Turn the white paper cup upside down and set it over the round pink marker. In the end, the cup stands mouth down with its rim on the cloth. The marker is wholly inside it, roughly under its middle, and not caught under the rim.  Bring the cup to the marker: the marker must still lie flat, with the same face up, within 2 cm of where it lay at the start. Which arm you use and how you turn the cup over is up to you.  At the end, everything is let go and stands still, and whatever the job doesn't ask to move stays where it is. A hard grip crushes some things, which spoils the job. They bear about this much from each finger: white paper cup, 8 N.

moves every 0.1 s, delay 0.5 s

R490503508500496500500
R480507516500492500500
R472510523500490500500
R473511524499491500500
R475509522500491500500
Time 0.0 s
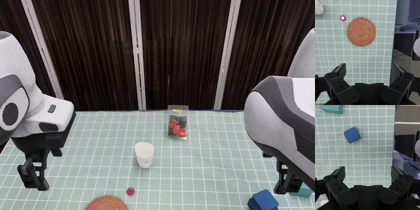C541 R562623332499600500497500400085e561541213 L437625333500600499500499400085e435541215

R473509522500491500500
R472510522500491500500
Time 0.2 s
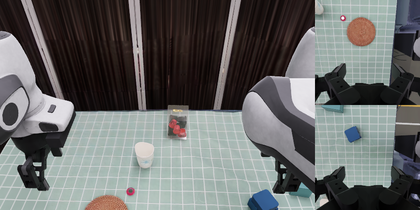C541 R560623333500600501501501400085e561540214 L437625333500600499500499400085e435541215

R473510522499491501500
R474510523500491501500
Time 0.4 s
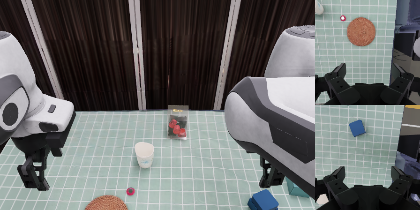C541 R554626338500600500508501400085e562537220 L437625333500600499500499400085e435541215

R474511522500491500500
R474511521500491500500
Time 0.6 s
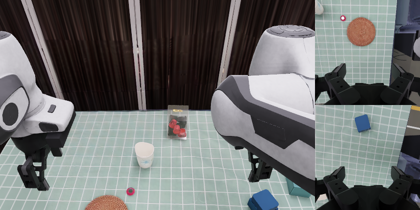C541 R549628342500600500515500401085e562535226 L437625333500600499500499400085e435541215

R474512522500491500500
R475511523500491500500
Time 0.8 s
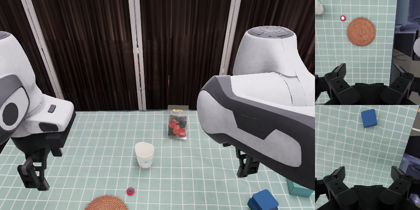C541 R544630347500600500521500402085e562534232 L437625333500600499500499400085e435541215

R474512522500491500500
R474513522500491500500
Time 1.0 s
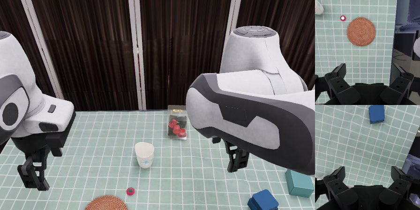C541 R539632351499600500528500404085e561533239 L437625333500600499500499400085e435541215

R475513522500490500500
R475513521500491499500
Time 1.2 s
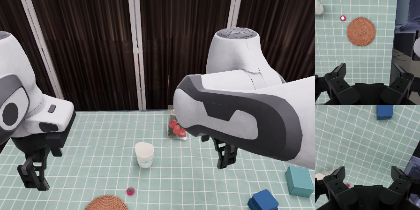C541 R533634355500600500534500406085e560532245 L437625333500600499500499400085e435541215

R474514522500491499500
R475515522500491499500
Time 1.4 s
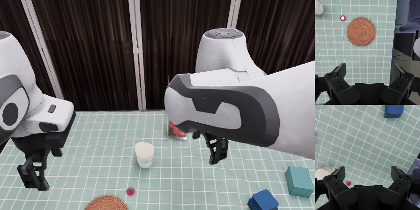C541 R528637360499600500541501409085e558532251 L437625333500600499500499400085e435541215

R476515522500491500500
R476515521500491500500
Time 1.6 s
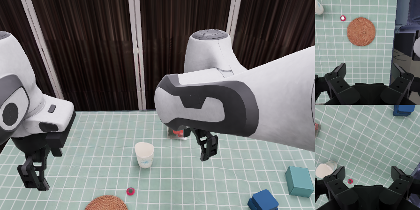C541 R522639364499600500547501412085e557533257 L437625333500600499500499400085e435541215

R475516521500491500500
R476517521500491500500
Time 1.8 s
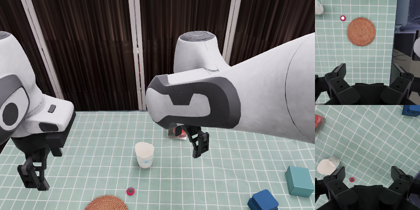C541 R517642368500600500553500415085e555534264 L437625333500600499500499400085e435541215

R476519521500491500500
R477519520500490500500
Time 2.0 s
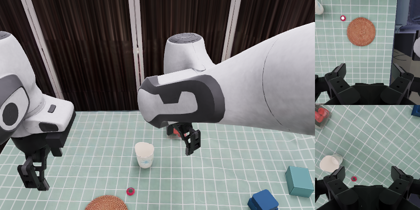C541 R512645372500600500558500419085e553535270 L437625333500600499500499400085e435541215

R477519520500490499500
R477521520500491499500
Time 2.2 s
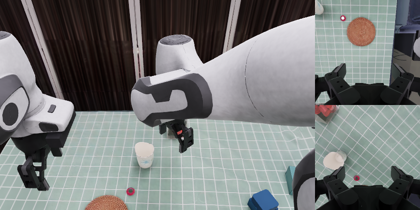C541 R507648376500600500564500423085e551537276 L437625333500600499500499400085e435541215

R479521519500491500500
R481521516499492500500
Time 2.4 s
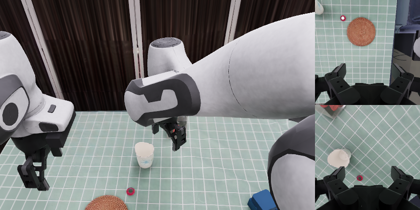C541 R502652381500600500569500427085e549540282 L437625333500600499500499400085e435541215

R488513511500495500500
R491512509500497499500
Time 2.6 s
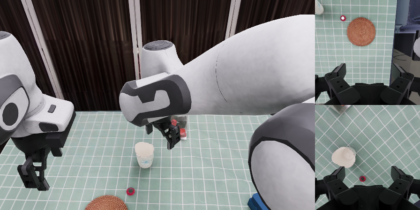C541 R498656384500600500574500433085e547543287 L437625333500600499500499400085e435541215

R492511507500497500500
R492515507500497500500
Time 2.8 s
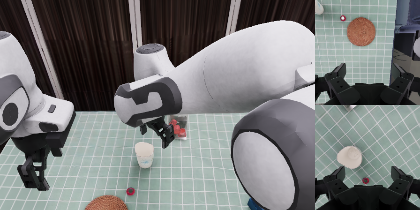C541 R493660388500600500578500438085e545547293 L437625333500600499500499400085e435541215

R493513507500497500500
R495508505
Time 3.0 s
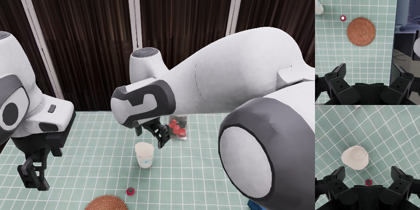C541 R490664391500600500581500442085e543550297 L437625333500600499500499400085e435541215

R495506504500498500500
R497507503
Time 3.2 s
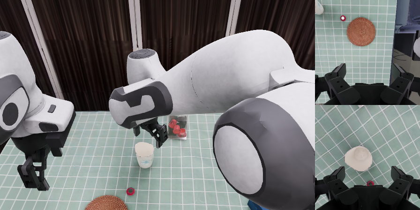C541 R488666392500600500582500443085e542552299 L437625333500600499500499400085e435541215

R496507504500498500500
R496507504
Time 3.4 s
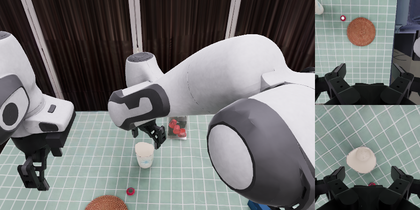C541 R487669394500600500584500445085e541554301 L437625333500600499500499400085e435541215

R496506504
R498504502
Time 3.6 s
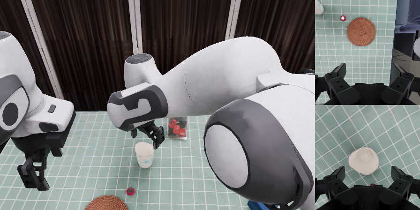C541 R485670394500600500584500446085e541556302 L437625333500600499500499400085e435541215

R499501502
hold
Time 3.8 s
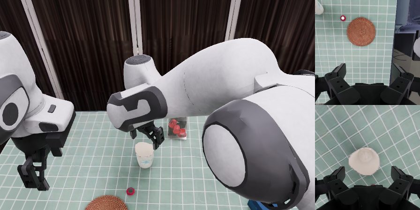C541 R485671395500600500585500447085e540556303 L437625333500600499500499400085e435541215

hold
hold
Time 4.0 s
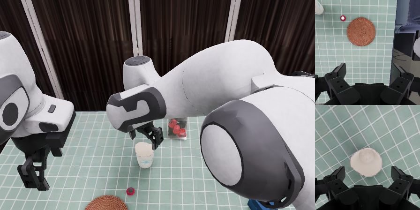C541 R484673395500600500585500448085e540557304 L437625333500600499500499400085e435541215

hold
R500512501 L501502504500500496500
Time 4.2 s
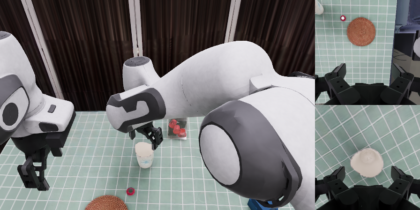C541 R484673396500600500585500448085e540558304 L437625333500600499500499400085e435541215

R500522502 L502503508500500493500
R500528503 L503505514500500489500
R500525502 L504506517500500488500
R499514501 L505506518500501487500
R499509501 L504506517500501488500
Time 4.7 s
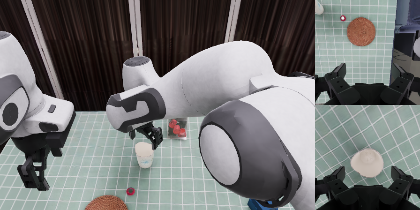C541 R484673396500600500585500448085e540558305 L437625333501600499500499400085e435540215

R499504501500499500477 L505506517500500488500
R500502501500499500477 L505506517500500487500
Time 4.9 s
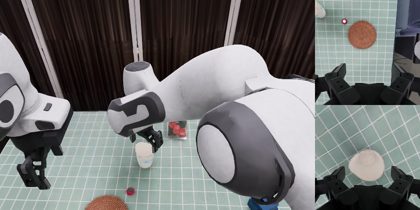C541 R484679396500600499585500448085e539560306 L438626335507600499500499400085e434540217

R500501501500500500481 L504507518500500487500
R500500500500500500490 L504506518501500487500
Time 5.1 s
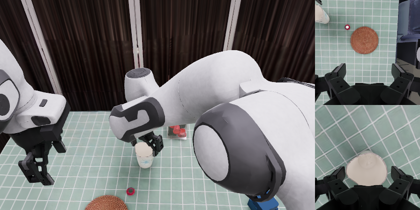C541 R484683396500600499585500448085e539562308 L439627338516599499500499400085e432538221

R500494500 L505506518501500488500
R500488500 L506506517500501488500
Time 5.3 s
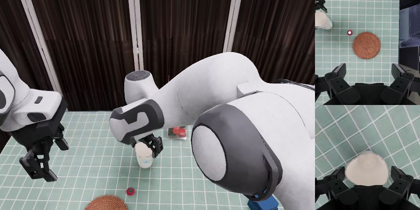C541 R484685396500600499586500448083e538563309 L439628341525597499500499400085e431536226

R500482499502499505500 L505506517500501488500
R499482498503497511500 L506506517500500487500
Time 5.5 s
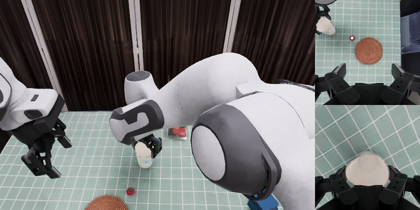C541 R484685396500600499586500449068e538563309 L440629344533594499500499400085e429535231

R501485497504496516500 L505506516500500487500
R502486497504495518500 L506506516500501487500
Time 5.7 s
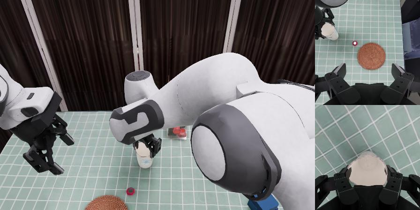C541 R484685396500600499586500448062e538563309 L441631348542591499500499400085e428534236

R499484496505495519500 L506506518500501487500
R499483495505495520500 L506506518500500487500
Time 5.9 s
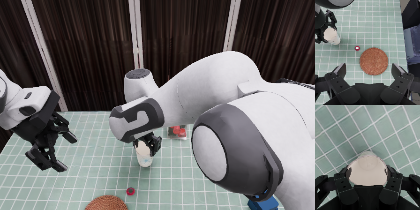C541 R484682397499600500586501449062e539562308 L442632351549587499500499400085e427533241

R499484495505495519500 L506506516500500488500
R499484495505495519500 L506506516501500488500
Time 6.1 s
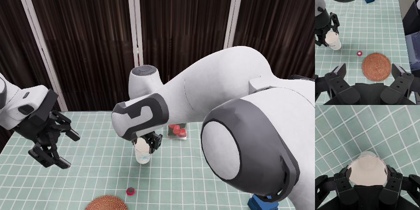C541 R483679397490599503587510451062e542559306 L443633354557582499500499400085e427533247

R499484494505495519500 L507506516501500487500
R499484494505495520500 L506507516500500487500
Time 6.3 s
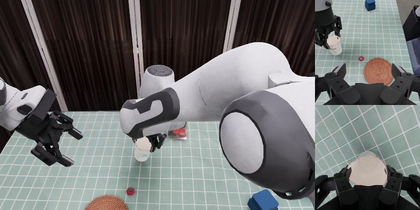C541 R483676397478597506586523455062e548556305 L445635357564576499499499400085e428533253

R500485495505495520500 L506507516500501488500
R500484495505495520500 L507506516500501488500
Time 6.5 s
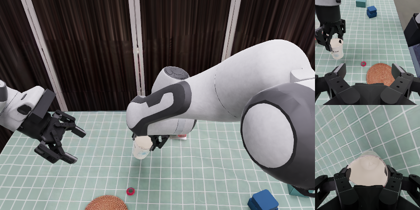C541 R483672396464593509584536459062e554554304 L446636360571570499499499400085e428533260

R499485493505495519500 L508506515500500487500
R499485492505495519500 L508507515500500487500
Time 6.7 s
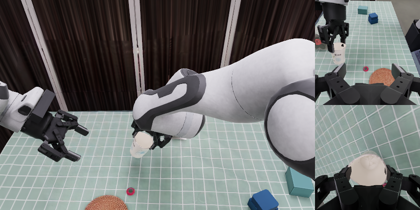C541 R483669395452587510580548463062e560554304 L447637363577564499499499400085e429534266

R500486491505496519500 L508507515501500487500
R500485491506496519500 L509507514501500488500
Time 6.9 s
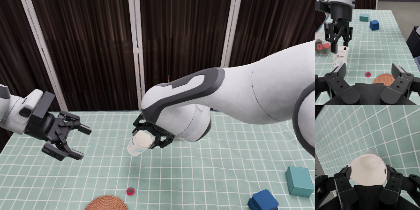C541 R483666394440580511574560468062e569555304 L449639366582557499499499400085e430536274

R501486489506496519500 L510508513500500488500
R500487488505495519500 L511507512500500488500
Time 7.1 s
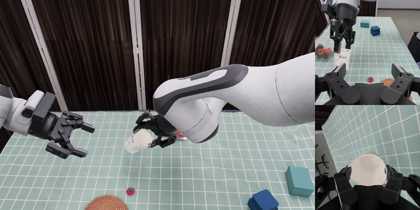C541 R483662393430570511566570473062e579558305 L451640369587549498499499400085e431538281

R501488487505495519500 L511507512500500487500
R502488488505495518500 L511508511501500487500
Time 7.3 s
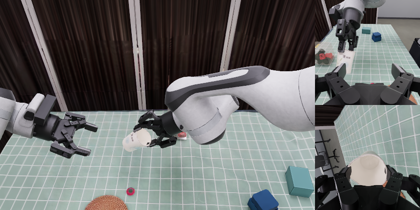C541 R483659392421560511557579478062e589563306 L452641372591541499499499400085e432541287

R501493492503498511500 L507505507501501492500
R501495492503498509500 L507504505500501494500
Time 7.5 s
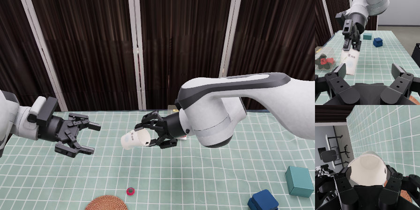C541 R483656390413548511546587483062e599571307 L454643374595533499499499400085e432544293

R499494491504497510500 L508501504500500493500
R501493491503497512500 L509505504500499492500
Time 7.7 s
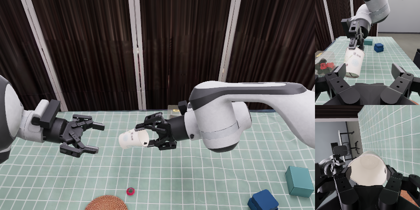C541 R483654388407535509534593488062e608579306 L457644377597524499499499400085e432548299

R505498496502499507500 L505506503500500495500
R502498497502499504500 L504501503500501497500
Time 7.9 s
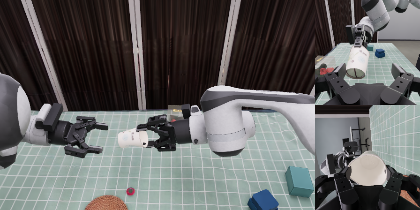C541 R483652386403524507523597492062e614587305 L459646378599516499499499400085e431551303

R498497496501498504500 L504499503500500497500
R499498496501498505500 L506504502500500496500
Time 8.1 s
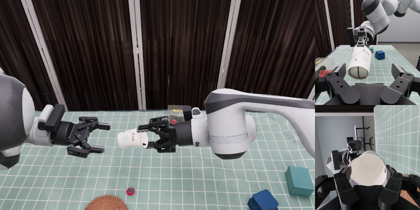C541 R483651384402518506518598494062e616592305 L460646379599512498498500400085e431553306

R502499498502499506500 L508505501500500496500
R502498497502499505500 L506503501500500496500
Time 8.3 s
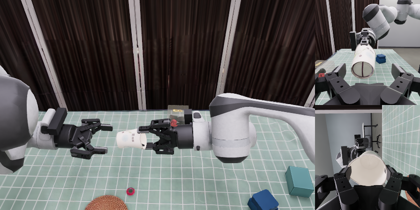C541 R483650383401510505510599496062e619597304 L462648379600507499499499400085e431555308

R500499498501499503500 L503501502
hold
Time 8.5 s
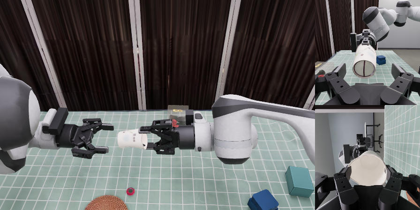C541 R483650382400508504507600498062e620599304 L463647380600505498498500400085e431556309

hold
hold
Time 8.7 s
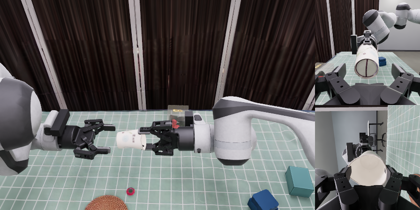C541 R483650381400504503504600498062e621601304 L464648380600503498499499400085e431558310

hold
hold
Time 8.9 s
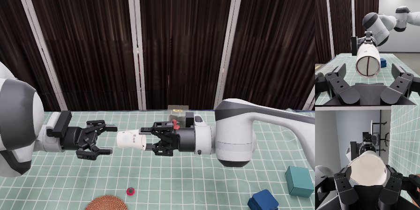C541 R484649381400500502500600499062e621604303 L465649380600500499499499400085e431558311

hold
hold
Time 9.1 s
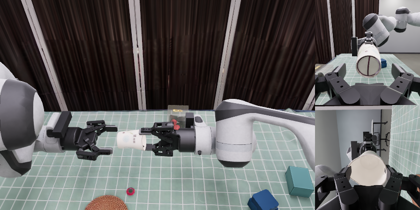C541 R483649381400500502500600500062e621604303 L465649380600500499499499400085e431559311

hold
L511502500
L523504499
L532505499
L531502499
L519499500
L511499500
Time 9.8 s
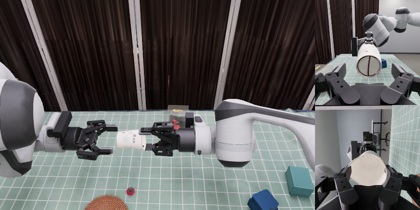C541 R483649381400500502500600500062e621604303 L466649380600500499499499400085e431559311

L505500500500500501473
L503500499500500501473
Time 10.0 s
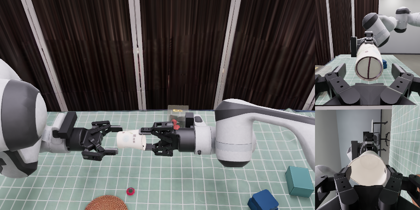C541 R483649381400500502500600500062e621604303 L471650380600499498498499400085e432559311

L501499499500500501476
L500499499500499501485
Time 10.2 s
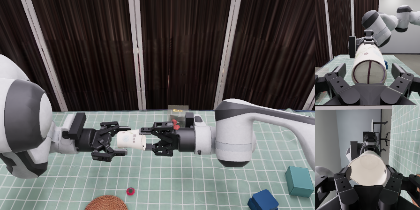C541 R483649381400500502500600500062e621604303 L477650380600499498498499400085e434558311

L501500499
hold
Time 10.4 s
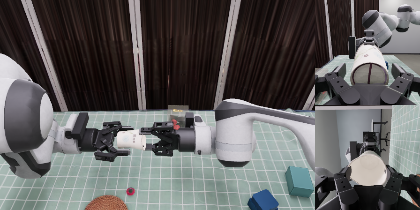C541 R483649381400500502500600500062e621604303 L479650380600499498498499400083e435558310

R501500500500500500523
R501500500500500500523
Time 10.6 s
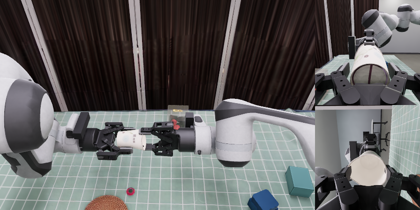C541 R483649381400500502500600500062e621604303 L479650380600500498498500400067e435558310

R514500500500500500520 L497500499
R527500500500500500511 L494500499
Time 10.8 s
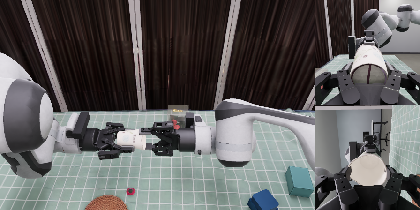C541 R483649381400500502500600500062e621604303 L479650380600500499499500400058e435557310

R539499499 L492502495500500504500
R539499497 L492503492500501508500
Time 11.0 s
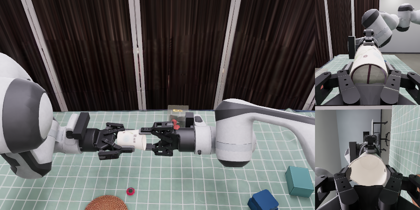C541 R483649381400500502500600500064e621604303 L479650380600500499499499400057e435557310

R527500498 L495502492500501509500
R526500499 L498503493500500511500
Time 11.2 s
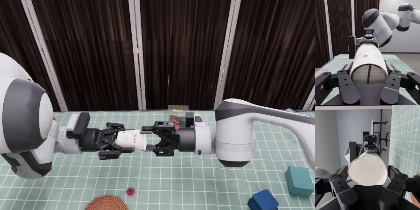C541 R484649381400500501500600500078e622604303 L479650380600500499499499400057e435557309

R529500500 L498508492500500514500
R529500500 L498505491500500512500
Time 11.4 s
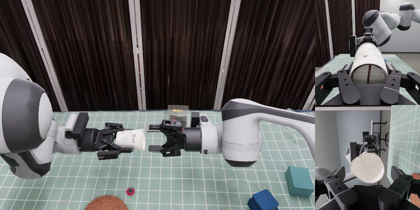C541 R490649381400500502500600500085e624602300 L478650380600501499499499400057e435557309

R525499499 L499504491500500513500
R518501499 L497510490500500517500
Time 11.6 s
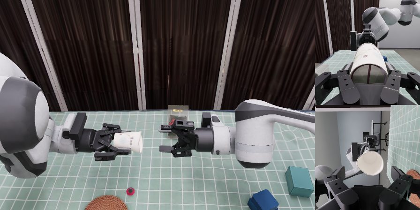C541 R498649381400500502500600500085e627600295 L476651378600507499499500400057e435555307

R511501500 L499510489500500520500
R505499500 L501507488499500519500
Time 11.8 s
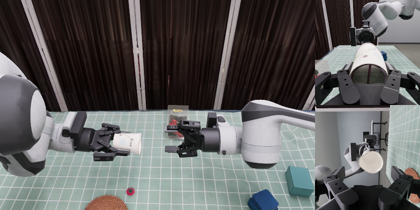C541 R503649381400500502500600500085e629599293 L476652377599516499499500400057e436552304

L499511489499500519500
R498500500 L499513490500501519500
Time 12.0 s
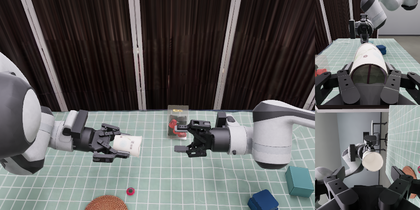C541 R510649381400500502500600500085e630597289 L475653376597525499499500400057e437548300

L499511492500500519500
L499511492500500519500
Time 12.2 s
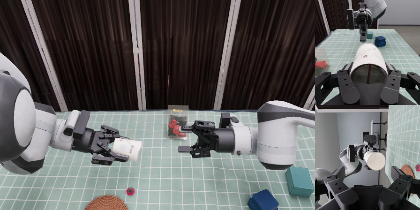C541 R513649380400500502500600500085e631597288 L475655374593537499499500400057e438545295

L499512492500500519500
L500513492499500519500
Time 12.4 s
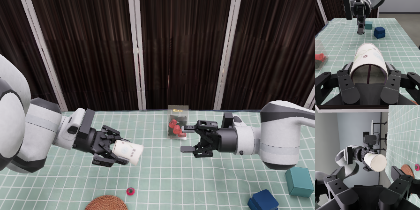C541 R514649380400500501500600500085e631597287 L475657372587550499499500400057e439542289

L500513494500500519500
L499512495500500519500
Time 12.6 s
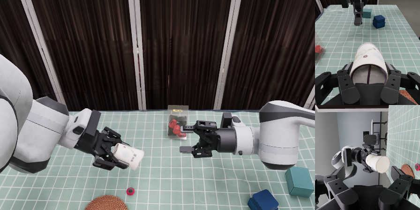C541 R513649380400500501500600500085e631597288 L474660370579561499499500400057e440540285

L499512495500500519500
L498513495500500519500
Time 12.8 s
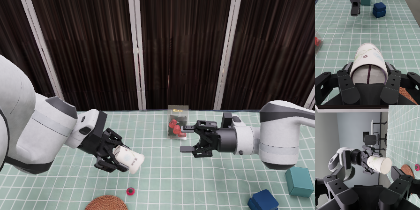C541 R513649380400500501500600500085e631597288 L474662369570571499499500400057e440538281

L499513496500500519500
L498513496500500519500
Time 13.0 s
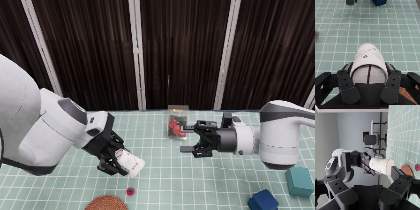C541 R513649380400500501500600500085e631597288 L474665368560580499499500400057e441537279

L498512498499500518500
L498511500500500516500
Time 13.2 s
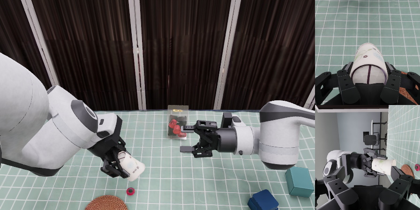C541 R513649380400500501500600500085e631597288 L474668367548588500499500400057e442537277

L498509501500500513500
L498504501500500507500
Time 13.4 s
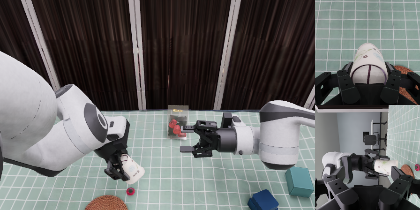C541 R513649380400500501500600500085e631597288 L474670366536593500499500400057e444537277

L498504501500500505500
L497506501500500506500
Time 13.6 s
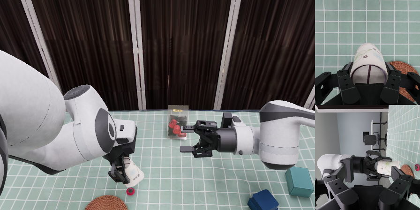C541 R513649380400500501500600500085e631597288 L474673365524597500499500400057e445537277

L499509500500500509500
L500507501500500507500
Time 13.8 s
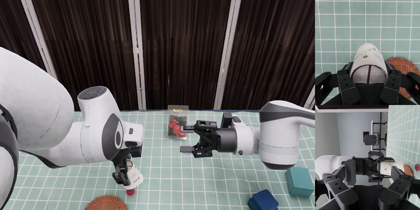C541 R513649380400500501500600500085e631597288 L474675365513599500498500400057e447537278

L499503502500500503500
L497500501
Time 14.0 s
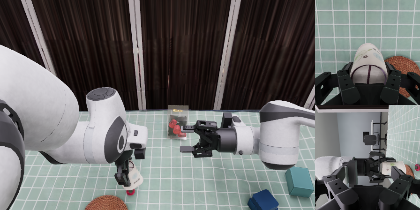C541 R513649380400500501500600500085e631597288 L473675365509600500498500400057e448538278

hold
hold
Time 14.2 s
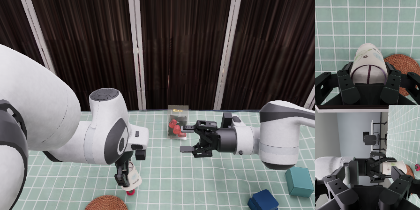C541 R513649380400500502500600500085e631597288 L473677365504600500498500400057e449538279

hold
hold
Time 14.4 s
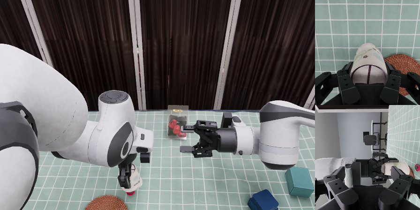C541 R513649380400500502500600500085e631597288 L473678365500600500499500400057e450539280

hold
L500512500
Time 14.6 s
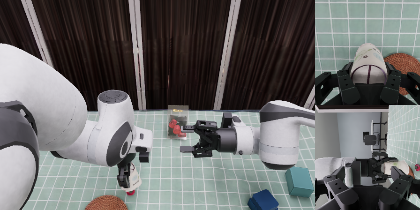C541 R513649380400500502500600500085e631597288 L473678365500600500499500400057e450539280

L501522500
L501527501
L501520502
L500512502
L500510501
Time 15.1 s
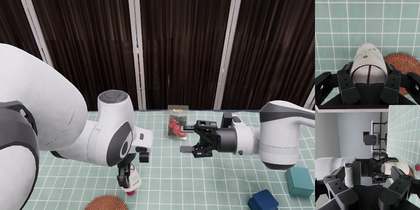C541 R513649380400500502500600500085e631597288 L473678365500600500498500400057e450539280

L501510501
L501506501
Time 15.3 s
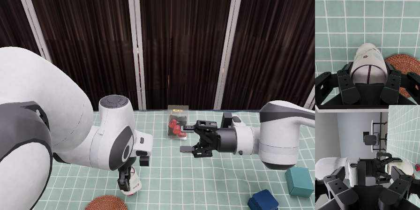C541 R513649380400500502500600500085e631597288 L473684364500600500498500400057e452541283

L500505502
L499507501
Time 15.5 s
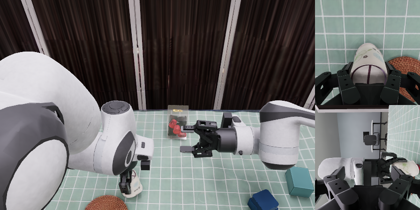C541 R513649380400500502500600500085e631597288 L473687365500600500498500400057e454542286

L500509501
L501509501
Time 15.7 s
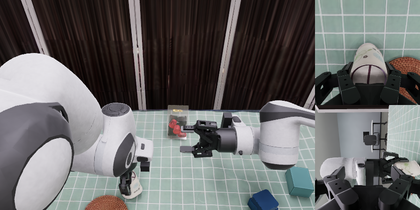C541 R513649380400500502500600500085e631597288 L473689364500600500498500400057e455543287

L501505501
L500503501
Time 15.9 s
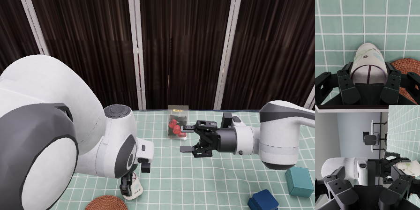C541 R513649380400500502500600500085e631597288 L473690365500600500498500400057e456544288

L499502501
L499502501
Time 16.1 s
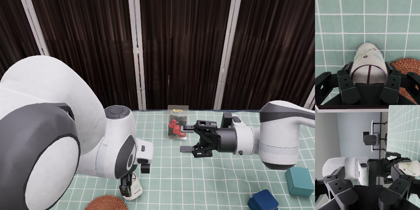C541 R513649380400500502500600500085e631597288 L473691364500600500498500400057e456544288

L499502501
L499502501
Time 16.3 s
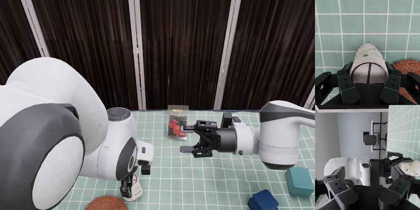C541 R513649380400500502500600500085e631597288 L473692365500600500498500400057e457545289

hold
hold
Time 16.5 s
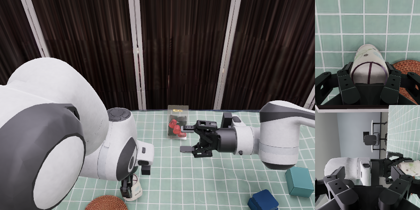C541 R513649380400500502500600500085e631597288 L473693365500600500498500400057e457545289

hold
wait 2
L500499500500500500523
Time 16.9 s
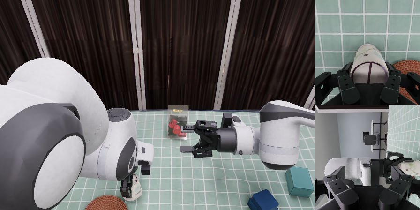C541 R513649380400500502500600500085e631597288 L473693365500600500498500400057e457545290

L500499500500500500523
L500490500500500500520
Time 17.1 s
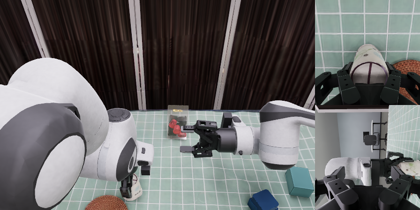C541 R513649380400500502500600500085e631597288 L473693365500600500498500400057e457545290

L501482500500500500511
L500466499
L499457497
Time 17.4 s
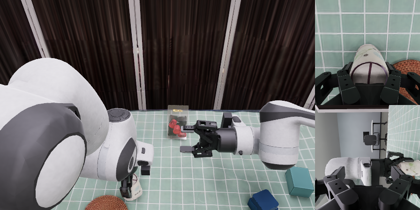C541 R513649380400500502500600500085e631597288 L473693365500600500498500400059e457545290

L499455496
L499459496
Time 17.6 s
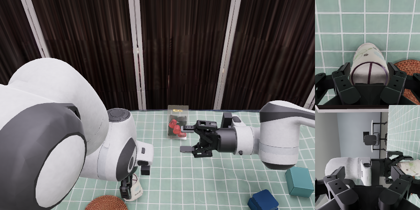C541 R513649380400500502500600500085e631597288 L473693365500600500498500400074e457545289

L499479497
L499494498
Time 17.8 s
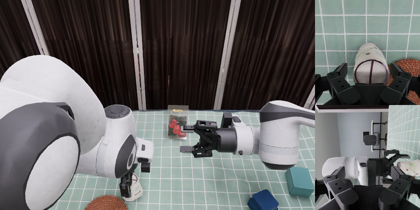C541 R513649380400500502500600500085e631597288 L473689366500600500498501400080e455543287

L499503499
hold
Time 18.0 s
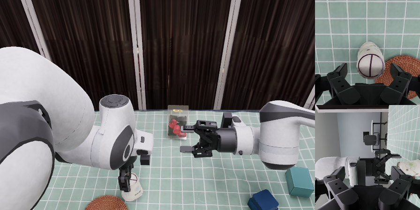C541 R513649380400500502500600500085e631597288 L473679366501600501498501400080e451540281

L501498499
L500499498
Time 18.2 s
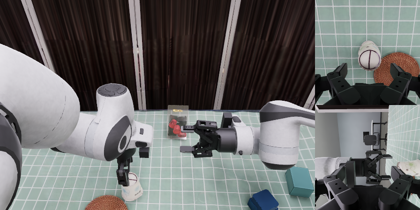C541 R513649380400500502500600500085e631597288 L473672365501600500498500400080e448537277

hold
hold
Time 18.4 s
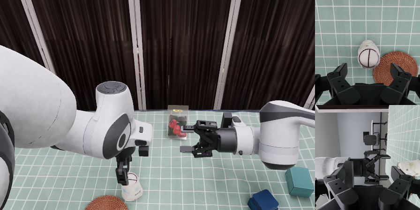C541 R513649380400500502500600500085e631597288 L473672365500600500498500400080e447537276

hold
hold
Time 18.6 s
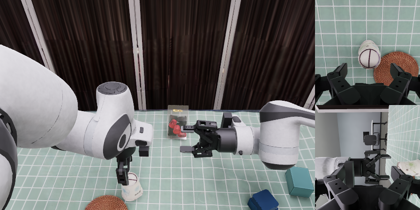C541 R513649380400500502500600500085e631597288 L473672365500600500498500400080e447537276

hold
hold
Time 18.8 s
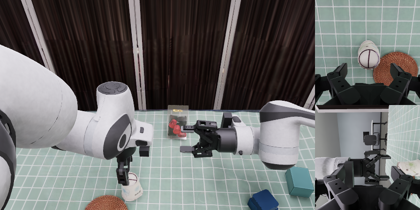C541 R513649380400500502500600500085e631597288 L473672365500600500498500400080e447537276

hold
hold
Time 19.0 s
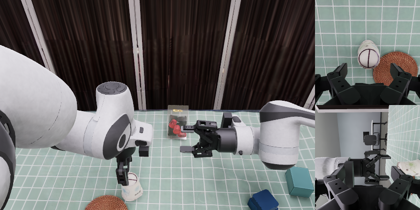C541 R513649380400500502500600500085e631597288 L473672365500600500499500400080e447537276

hold
hold
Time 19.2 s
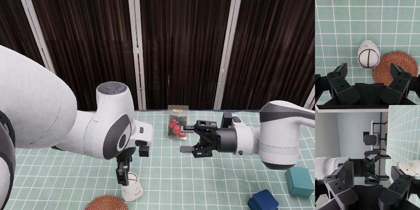C541 R513649380400500502500600500085e631597288 L473672365500600500498500400080e447537276

hold
hold
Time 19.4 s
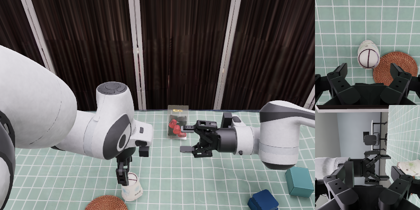C541 R513649380400500502500600500085e631597288 L473672365500600500498500400080e447537276

hold
hold
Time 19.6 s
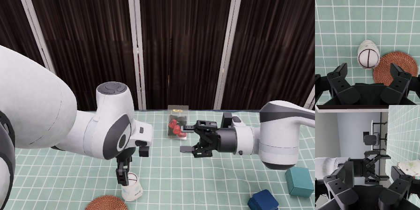C541 R513649380400500502500600500085e631597288 L473672365500600500498500400080e447537276

hold
hold
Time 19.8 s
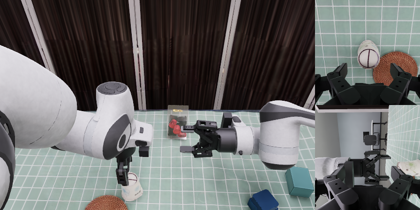C541 R513649380400500502500600500085e631597288 L473672365500600500498500400080e447537276

done
